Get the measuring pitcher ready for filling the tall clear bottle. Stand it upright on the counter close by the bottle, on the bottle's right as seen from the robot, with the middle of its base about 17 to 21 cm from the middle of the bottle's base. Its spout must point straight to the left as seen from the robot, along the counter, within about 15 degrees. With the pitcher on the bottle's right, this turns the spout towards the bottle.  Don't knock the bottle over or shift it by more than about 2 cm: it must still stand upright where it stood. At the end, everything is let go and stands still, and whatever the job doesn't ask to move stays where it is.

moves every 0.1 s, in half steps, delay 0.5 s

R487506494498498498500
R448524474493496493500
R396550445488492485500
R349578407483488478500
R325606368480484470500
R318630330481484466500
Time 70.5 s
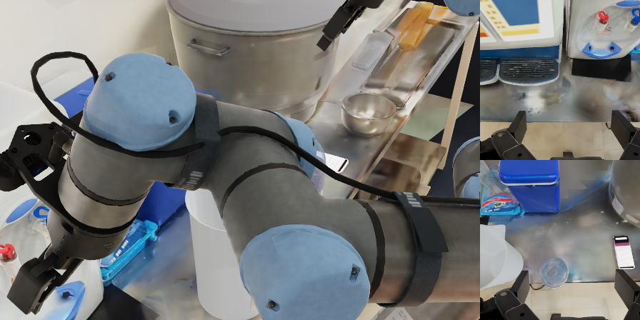C535 R546622527459587526552499586087 L451623368459588524551500586088

R329648301485484462500
R357656285491486461500
R389656287495488462500
R426642306500490468500
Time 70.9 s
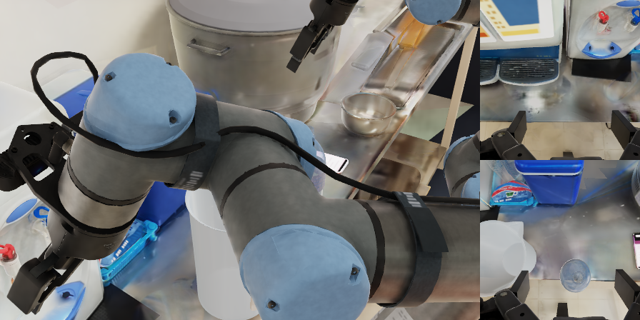C535 R528632516467593517547501588087 L451623368459588524551500586088

R455616342503492475500
R479574398504494485500
R490534453501498494500
R496508488
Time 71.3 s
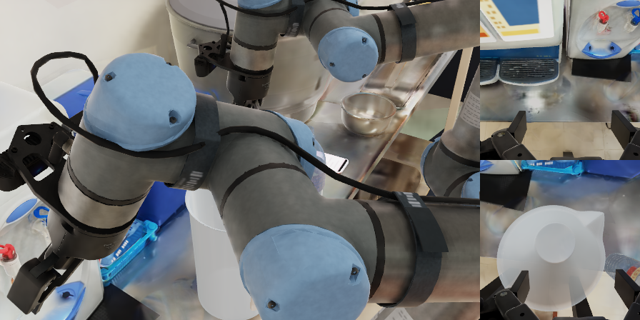C535 R497662476491599506538497593087 L451623368459588524551500586088

hold
hold
hold
R499510504500502500487
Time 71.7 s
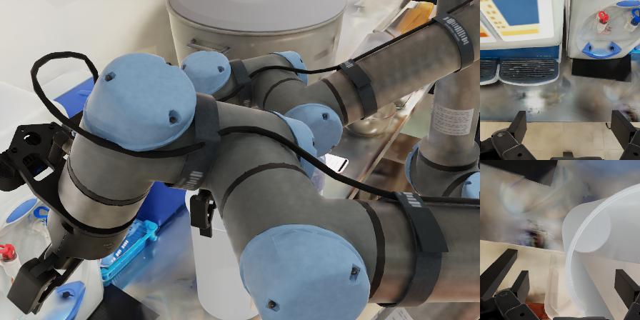C535 R491677455503600508533492594087 L451623368459588524551500586088

R501520506500504500487
R503530508500506500475
R503530506500504500487
R501532506500504500475
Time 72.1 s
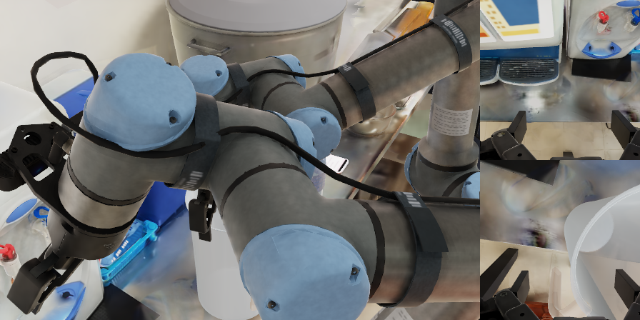C535 R491678455503600507534492594087 L451623368459588524551500586088

R501532506500502500487
R503532504500502500475
R502528502500500500486
R500520502502500500488
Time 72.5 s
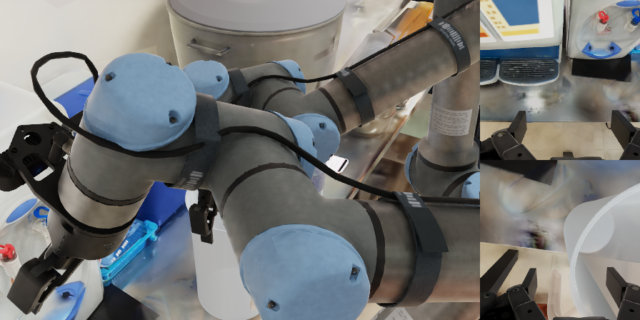C535 R491682456503600507536492593061 L451623368459588524551500586088

R500514502502500500487
R500512502500500500487
R500510500500500500466
R500506498500500498478
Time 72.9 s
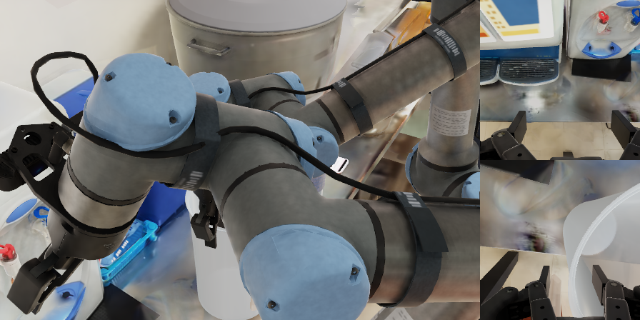C535 R491687456503600507537492593041 L451623368459588524551500586088

R500502500500500498480
R500500500500500500495
R500500500500500500495
R500500500500500500495
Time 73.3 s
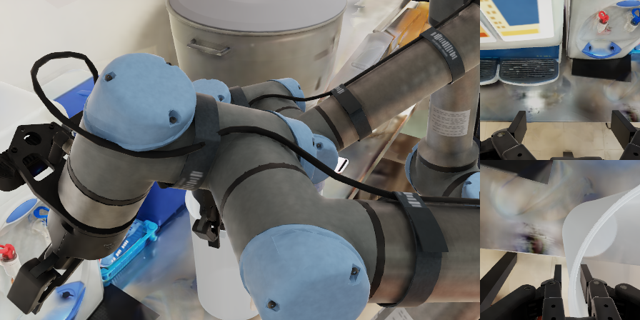C535 R492689456503600507537492593020 L451623368459588524551500586088

hold
hold
hold
hold
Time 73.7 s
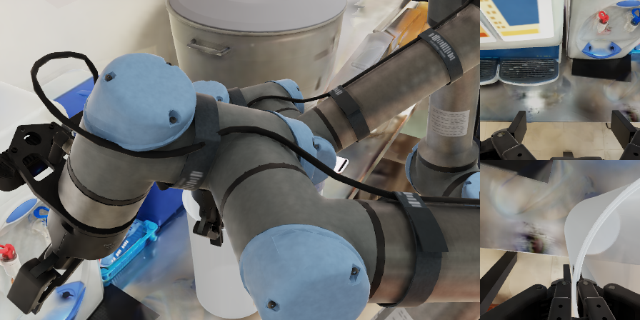C535 R492690457503600507537492592004 L451623368459588524551500586088

R500486500
R500474500
R500460500
R500456500
R500462500
R500470500
R500484500
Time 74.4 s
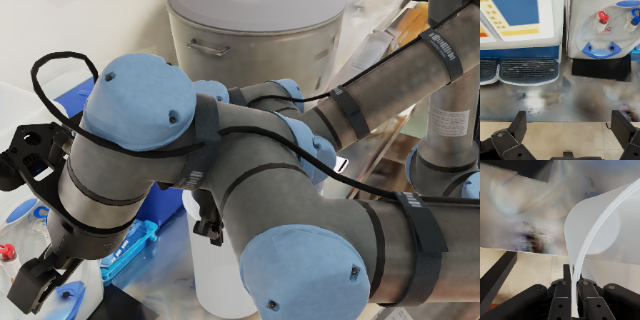C535 R492689456504600507537492593004 L451623368459588524551500586088

R500490500
hold
hold
hold
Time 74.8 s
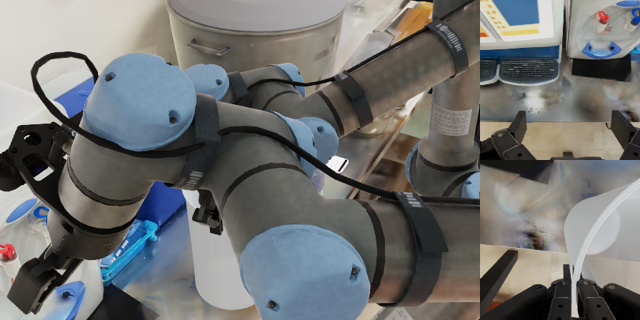C535 R492682456504600507537492593004 L451623368459588524551500586088

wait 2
R504500501500484500495
R508500503500468500495
R513502508500454500495
R513502510500454500495
R516502514500454500495
R516502516500454502495
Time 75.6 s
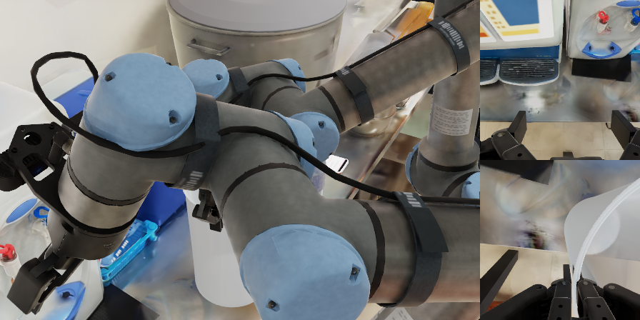C535 R492680456503600507536492593004 L451623368459588524551500586088

R517502522500454502495
R517502524500454500495
R518500528500456500495
R518502528500458500495
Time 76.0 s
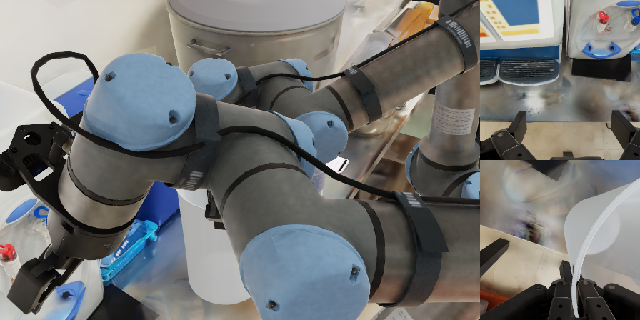C535 R494680458502600508511492599004 L451623368459588524551500586088

R513502523500470500495
R511502523502472500495
R511500525500472500495
R512502527500470500495
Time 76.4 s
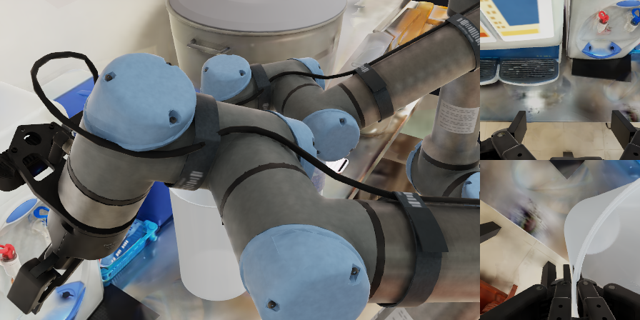C535 R497680462499600508479492598004 L451623368459588524551500586088

R510502527500472500495
R510502529500472500495
R512500533500470500495
R512502533500472500495
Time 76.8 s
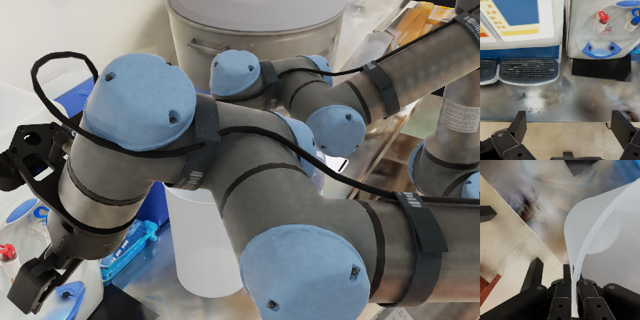C535 R499680466497600508460492591004 L451623368459588524551500586088

R512502531500472500495
R510502533500474500495
R507500525500480500495
R507502525500480500495
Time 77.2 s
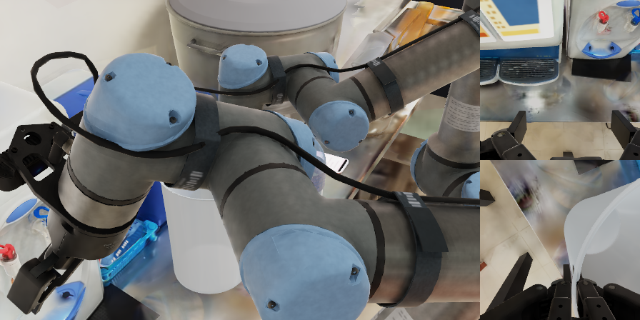C535 R501680471496600506445492583004 L451623368459588524551500586088

R507502525500480500495
R508502533500476500495
R508502529500478500495
R508502531500478500495
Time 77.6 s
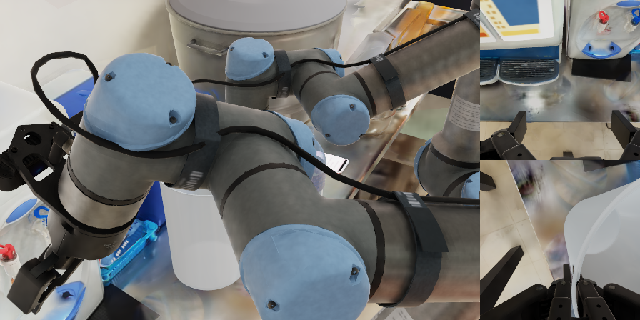C535 R503680476495600506433492574004 L451623368459588524551500586088

R508502531500478500495
R506502533500478500495
R506502533500478500495
R505502524500486500495
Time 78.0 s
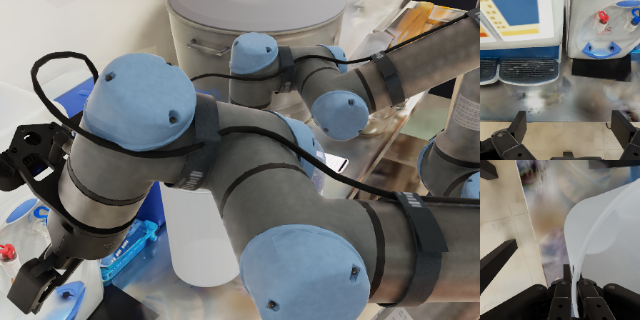C535 R504680481494600505423492563004 L451623368459588524551500586088

R507502523500486500495
R505502524500486500495
R506502533500480500495
R506502533500480500495
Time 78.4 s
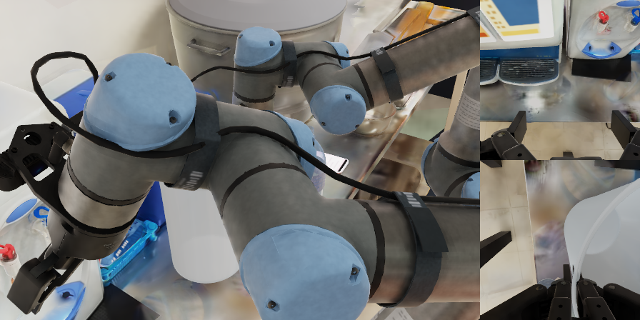C535 R506680487494600504415492552004 L451623368459588524551500586088

R506502529500482500495
R506502529500484500495
R506502531500484500495
R506502533500484500495
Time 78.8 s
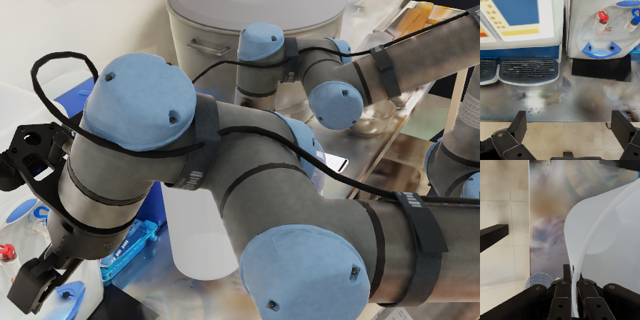C535 R507680491493600504411492545004 L451623368459588524551500586088

R506502531500484500495
R504502532500484500495
R503500524500488500495
R503500524500488500495
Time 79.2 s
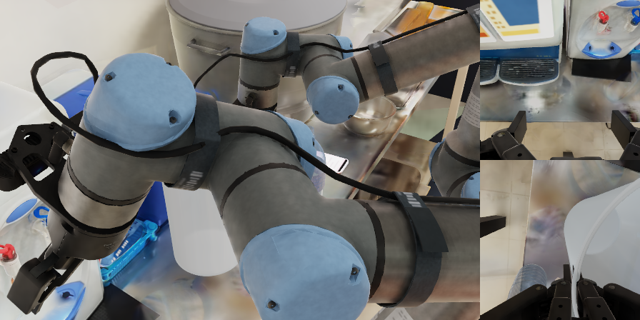C535 R508680497493600503406492533004 L451623368459588524551500586088

R505500526500488500495
R506502533500484500495
R506502533498486500495
R504502534498486500495
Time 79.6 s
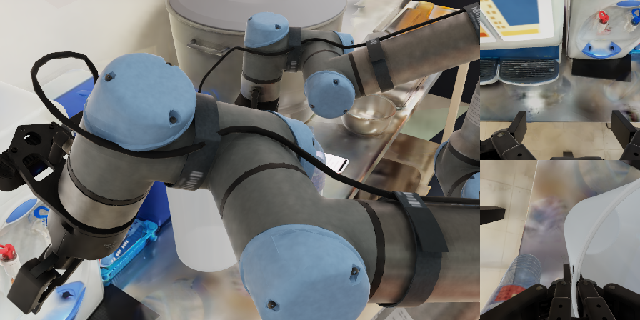C535 R509681502493600502403492525004 L451623368459588524551500586088

R503500526500490500495
R503500524500490502495
R505500526500490502495
R506502533500488500495
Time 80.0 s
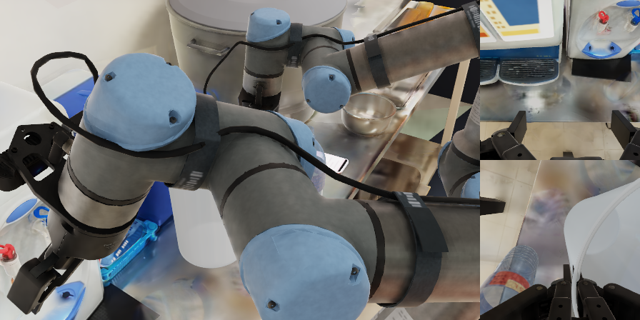C535 R510680507493600501402493516004 L451623368459588524551500586088

R508504533500486500495
R506502533500486500495
R505500524500490500495
R507502523500492498495
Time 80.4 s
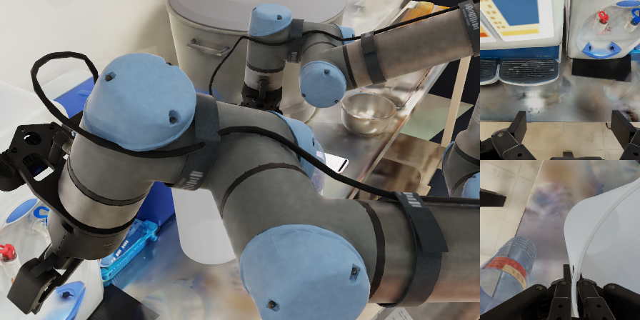C535 R511680512492600500401492509004 L451623368459588524551500586088

R507502525500492500495
R510502533500490500495
R508502533500490500495
R508502533500490500495
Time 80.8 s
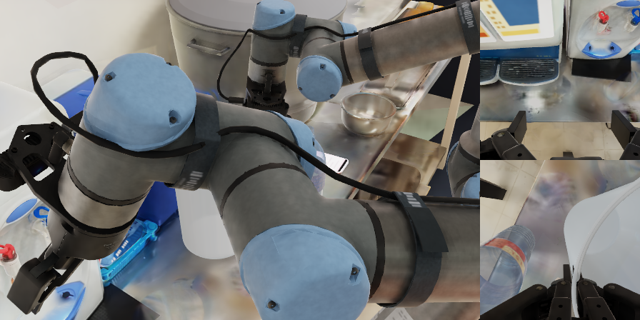C535 R512680517492600500400492502004 L451623368459588524551500586088

R505502526500494500495
R505500524500494500495
R507500525500494500495
R512502531500492500495
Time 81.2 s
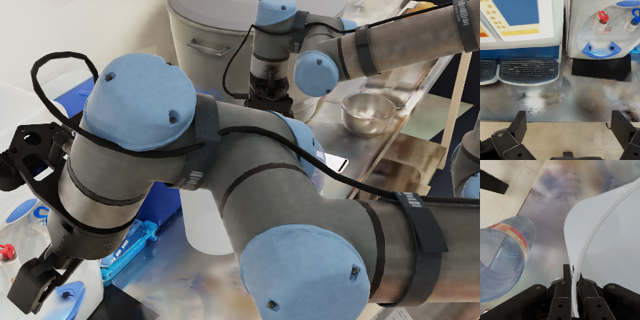C535 R514680523492600500400492496004 L451623368459588524551500586088

R512502533500492500495
R508502533500492500495
R505502526500494500495
R507502523500494500495
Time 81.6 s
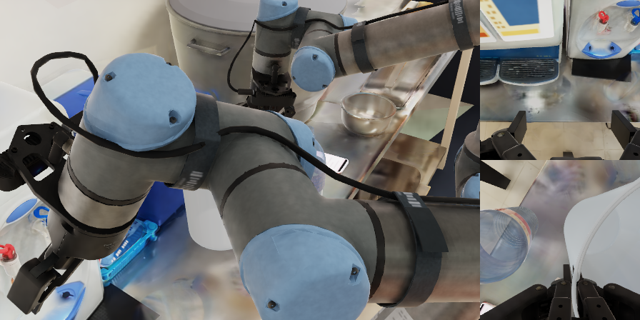C535 R515680527492600499401492492004 L451623368459588524551500586088

R509502523
R512502531500494500495
R514502530498494500495
R512502533498494500495
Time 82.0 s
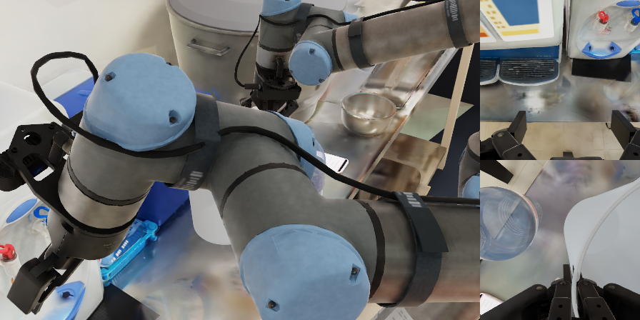C535 R517680532492600499401492487004 L451623368459588524551500586088

R509502523
R509502523500496500495
R511502523
R514502530500496500495
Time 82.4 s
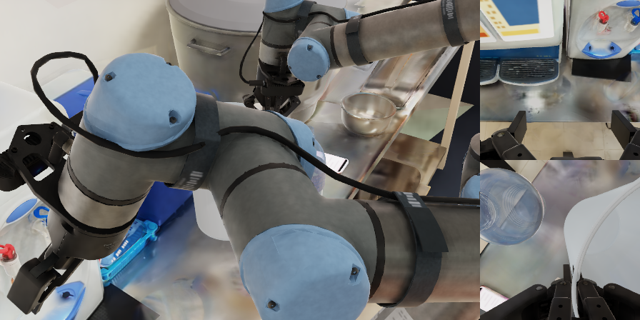C535 R519680537492600499402492484004 L451623368459588524551500586088

R514502530500496498495
R514500532
R511502523
R511502523500498500495
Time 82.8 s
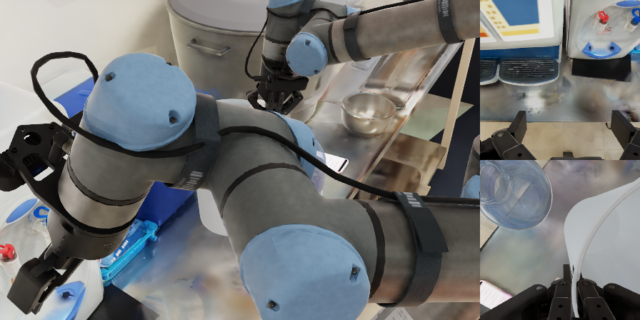C535 R521680541492600498402492481004 L451623368459588524551500586088

R513502523
R516502530500496500495
R516502530
R516502530
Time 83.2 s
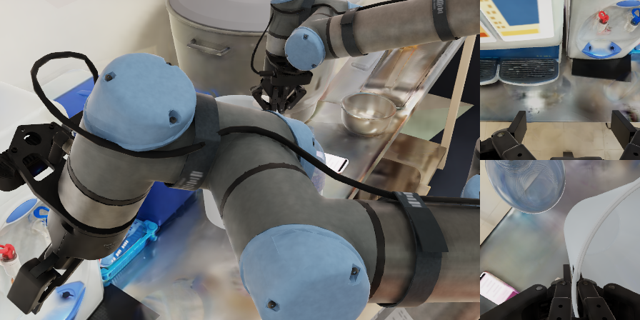C535 R523680547493600498403492479004 L451623368459588524551500586088

R513502523
R513502521500498500495
R515502522
R518502528
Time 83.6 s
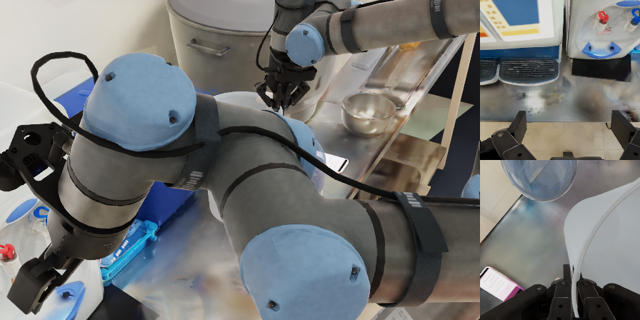C535 R526680552493600498403492477004 L451623368459588524551500586088

R520502528
R518502528
R515502520
R515502520500498500495
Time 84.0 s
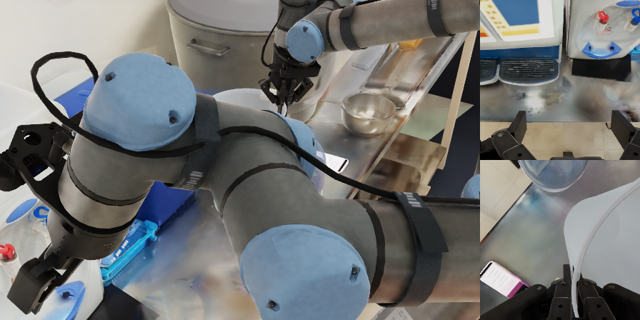C535 R528680556493600498403492476004 L451623368459588524551500586088

R517502520
R521502525
R521502525
R521502525
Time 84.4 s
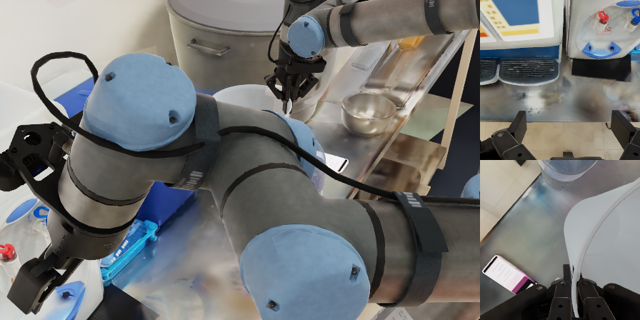C535 R532680561493600498403492476004 L451623368459588524551500586088

R515502520
R516502518
R520502518
R527502521
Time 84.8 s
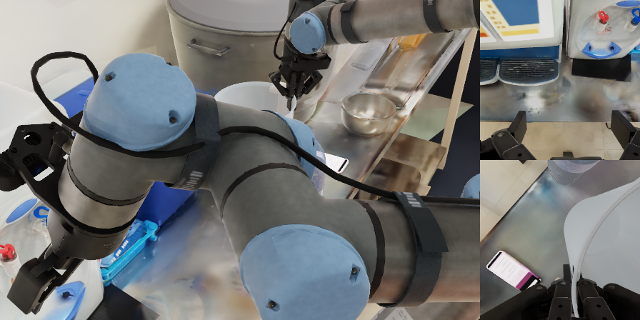C535 R534680564493600498403492475004 L451623368459588524551500586088

R525502521
R525502523
R518502518
R520502516
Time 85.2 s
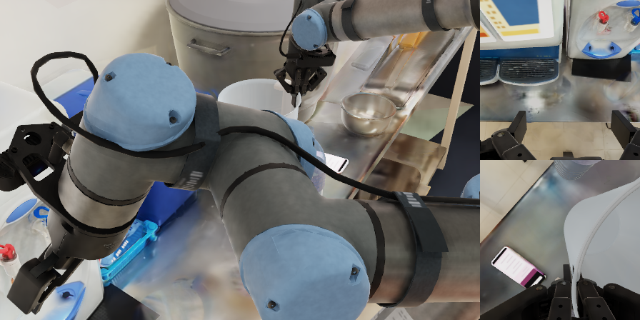C535 R538680568493600498403492475004 L451623368459588524551500586088

R522502513
R528502516
R530502516
R530502514
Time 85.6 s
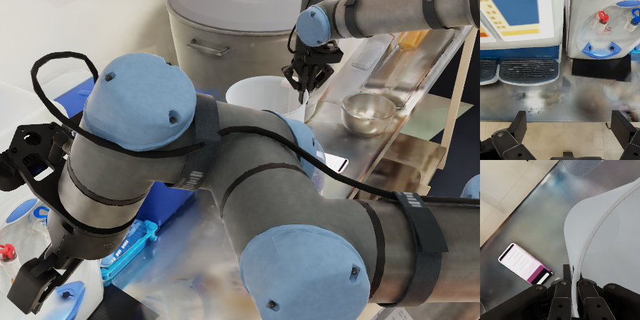C535 R543680572493600498403492475004 L451623368459588524551500586088

R524502511
R523502507
R527502507
R533502508
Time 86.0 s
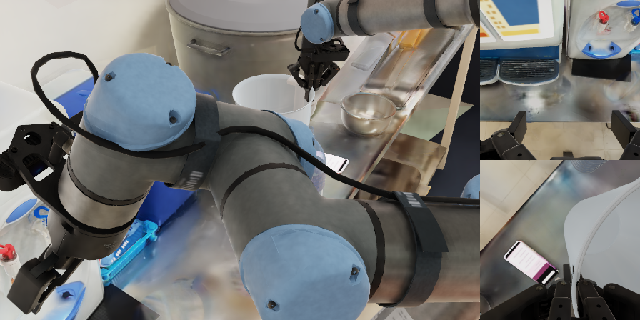C535 R547680575493600498403492475004 L451623368459588524551500586088

R533502508
R529502506
R531502504498498500495
R533502504
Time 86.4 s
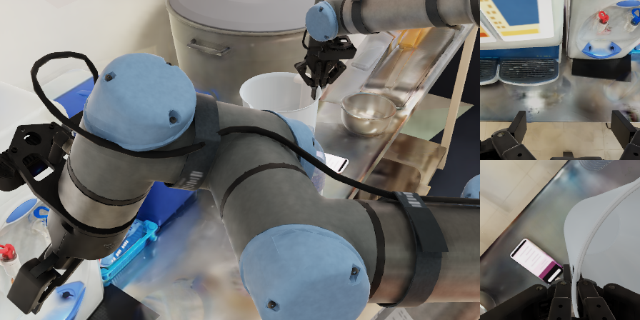C535 R551680576493600498403492475004 L451623368459588524551500586088

R535502504
R534502502
R534502500
R534502498500498500495
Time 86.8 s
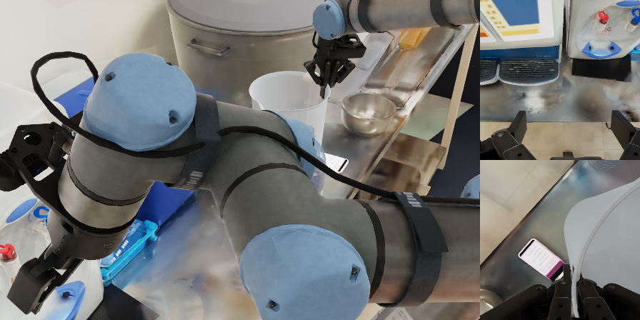C535 R557680578493600498404492475004 L451623368459588524551500586088

R534502498
R526502499
R526502499
R528504496
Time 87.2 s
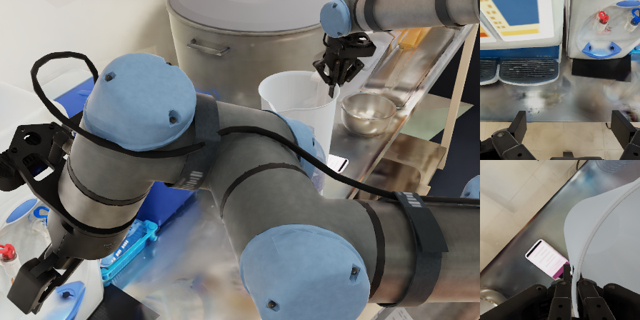C535 R563680579492600498404492474004 L451623368459588524551500586088

R531506494500498500495
R528508494
R524510495
R524510497
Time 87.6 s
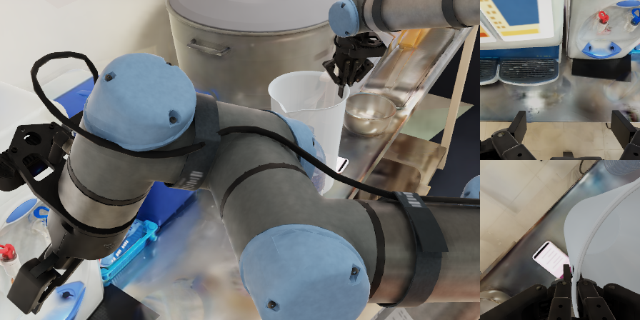C535 R567680578492600498404492473004 L451623368459588524551500586088

R516508498
R512508498
R510512497
R514514496500498500495
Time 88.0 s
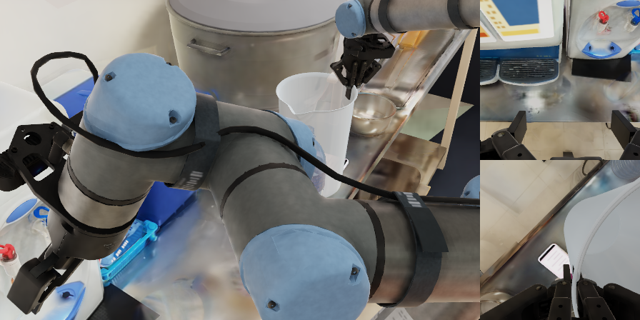C535 R573681578493600498404492472004 L451623368459588524551500586088

R512512496
R508512499
R506512499
R504512499
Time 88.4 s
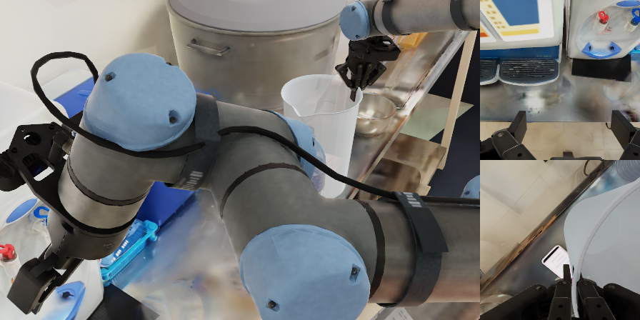C535 R575683577493600498404492472004 L451623368459588524551500586088

R506514497
R504514499
R504512499
R502510500
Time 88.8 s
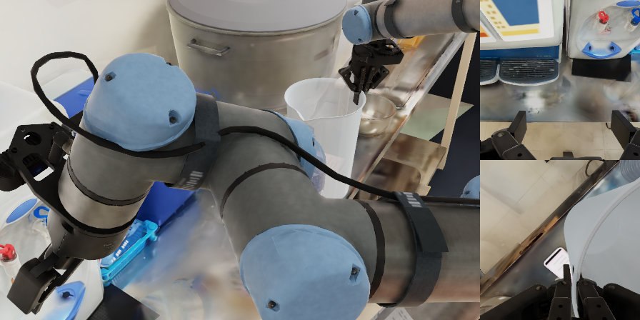C535 R577684577493600498404492472004 L451623368459588524551500586088

R504508497
R502508500
R502508500
R502510500
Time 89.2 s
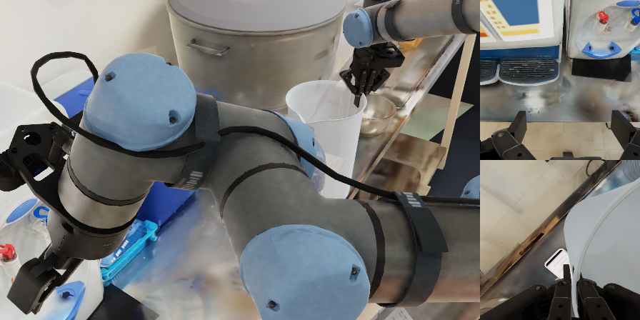C535 R577686577492600498404492472004 L451623368459588524551500586088

R502510500
R502510500
R502508500
R502508500
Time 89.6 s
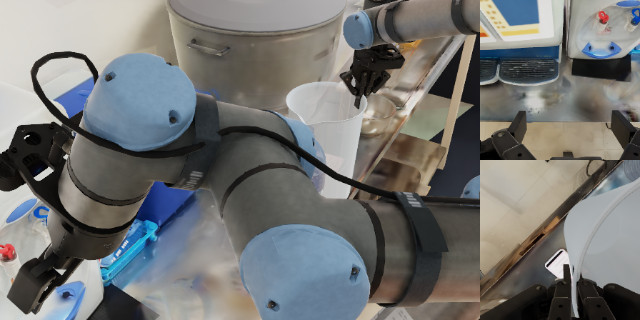C535 R578687577492600498404492472004 L451623368459588524551500586088

R502508500
R502510500
R502510498
R502508498
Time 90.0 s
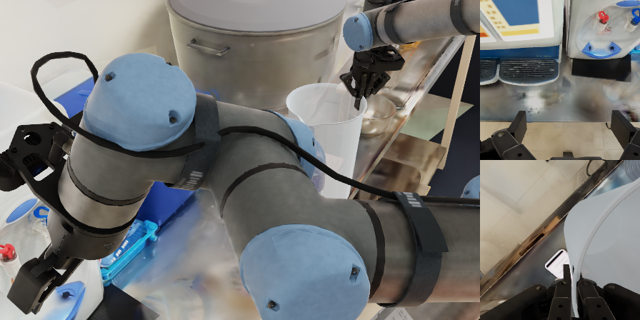C535 R578688577492600498404492472004 L451623368459588524551500586088

R502506500
hold
hold
hold
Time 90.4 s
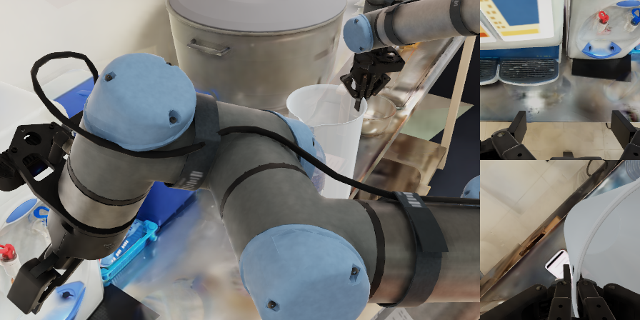C535 R578689577492600498404492472004 L451623368459588524551500586088

hold
R499498496
R499494496
R499494492
R497496494
R497496494
R497498494
R497498494
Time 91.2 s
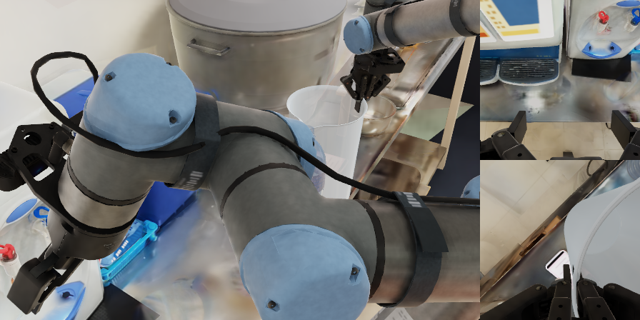C535 R578690576493600498404492472004 L451623368459588524551500586088

R497500494
R499498496
R499500496
R497502496
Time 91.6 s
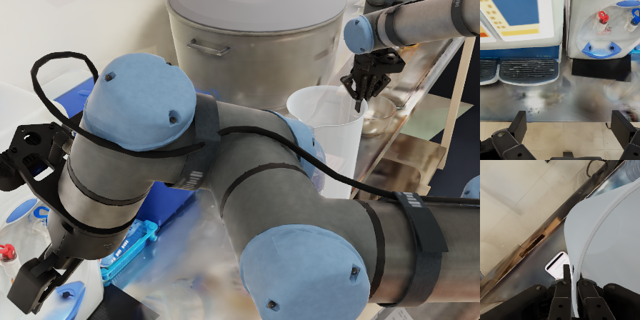C535 R578689575493600498404492472004 L451623368459588524551500586088

R497504496
R497502496
R497502496
R497502496
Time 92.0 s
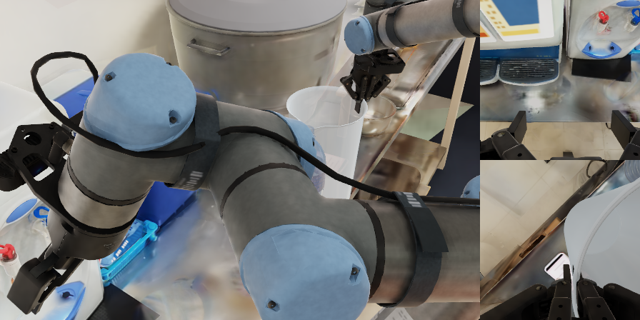C535 R578689575493600498404492472004 L451623368459588524551500586088

hold
hold
hold
hold
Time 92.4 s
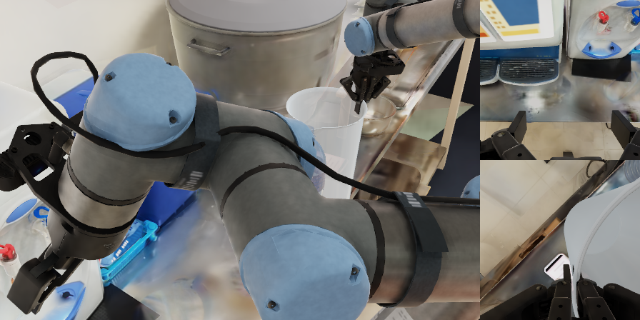C535 R578690574493600498404492472004 L451623368459588524551500586088

R500500498500500500540
R500500498500500500540
R500496498500498500540
R500494500500498500531
R502472500500500500519
R502454502500500500507
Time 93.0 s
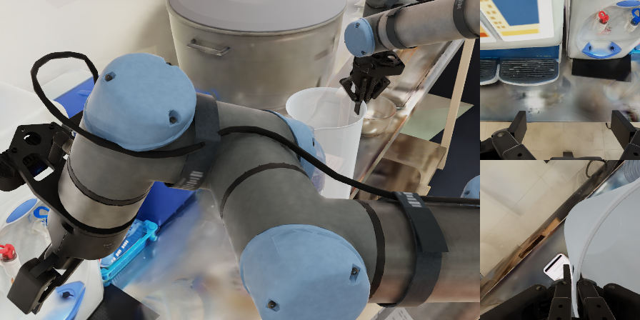C535 R578690574492600498404492472004 L451623368459588524551500586088

R506414503
R509392505
R511372505
R510374503
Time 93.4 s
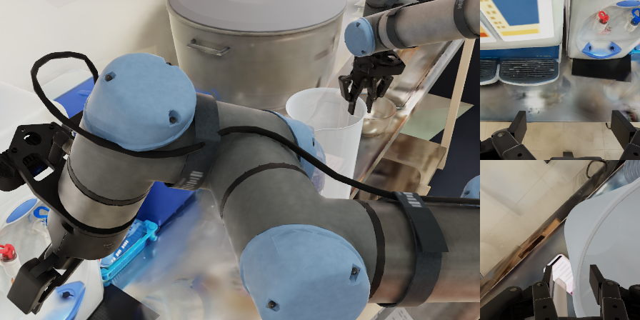C535 R578689574493600497405492471045 L451623368459588524551500586088

R508394503
R508414503
R504456501
R502480500
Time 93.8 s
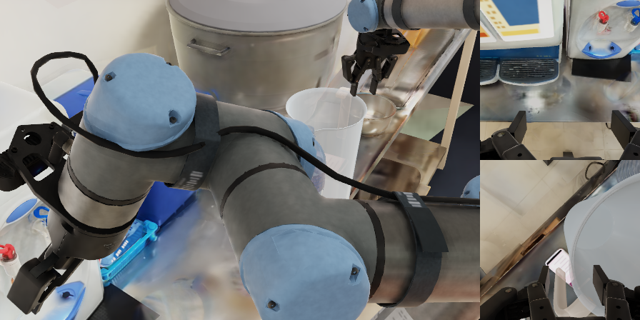C535 R579671574493600497405492471048 L451623368459588524551500586088

hold
hold
hold
hold
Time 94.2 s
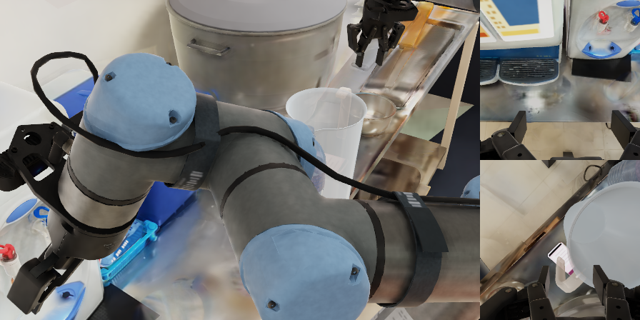C535 R580656575493600497405492471048 L451623368459588524551500586088

hold
hold
hold
hold
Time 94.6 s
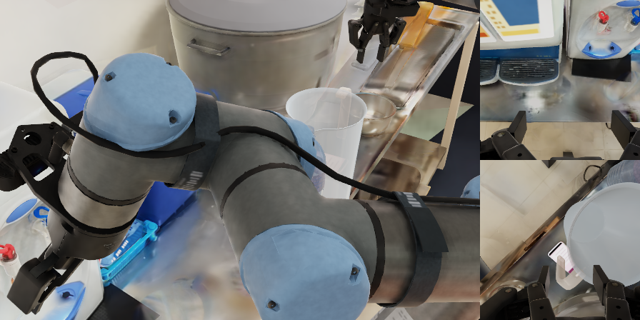C535 R580655575493600498405492471048 L451623368459588524551500586088

hold
hold
hold
hold
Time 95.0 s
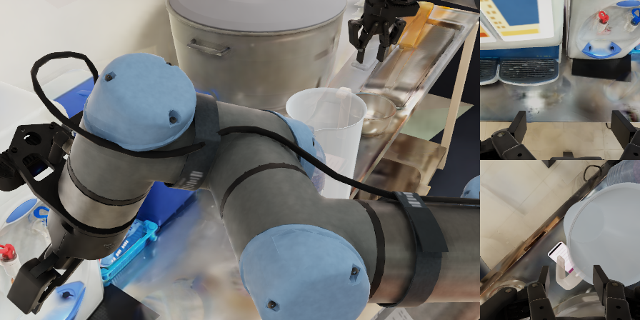C535 R580655574493600498405492471048 L451623368459588524551500586088

done
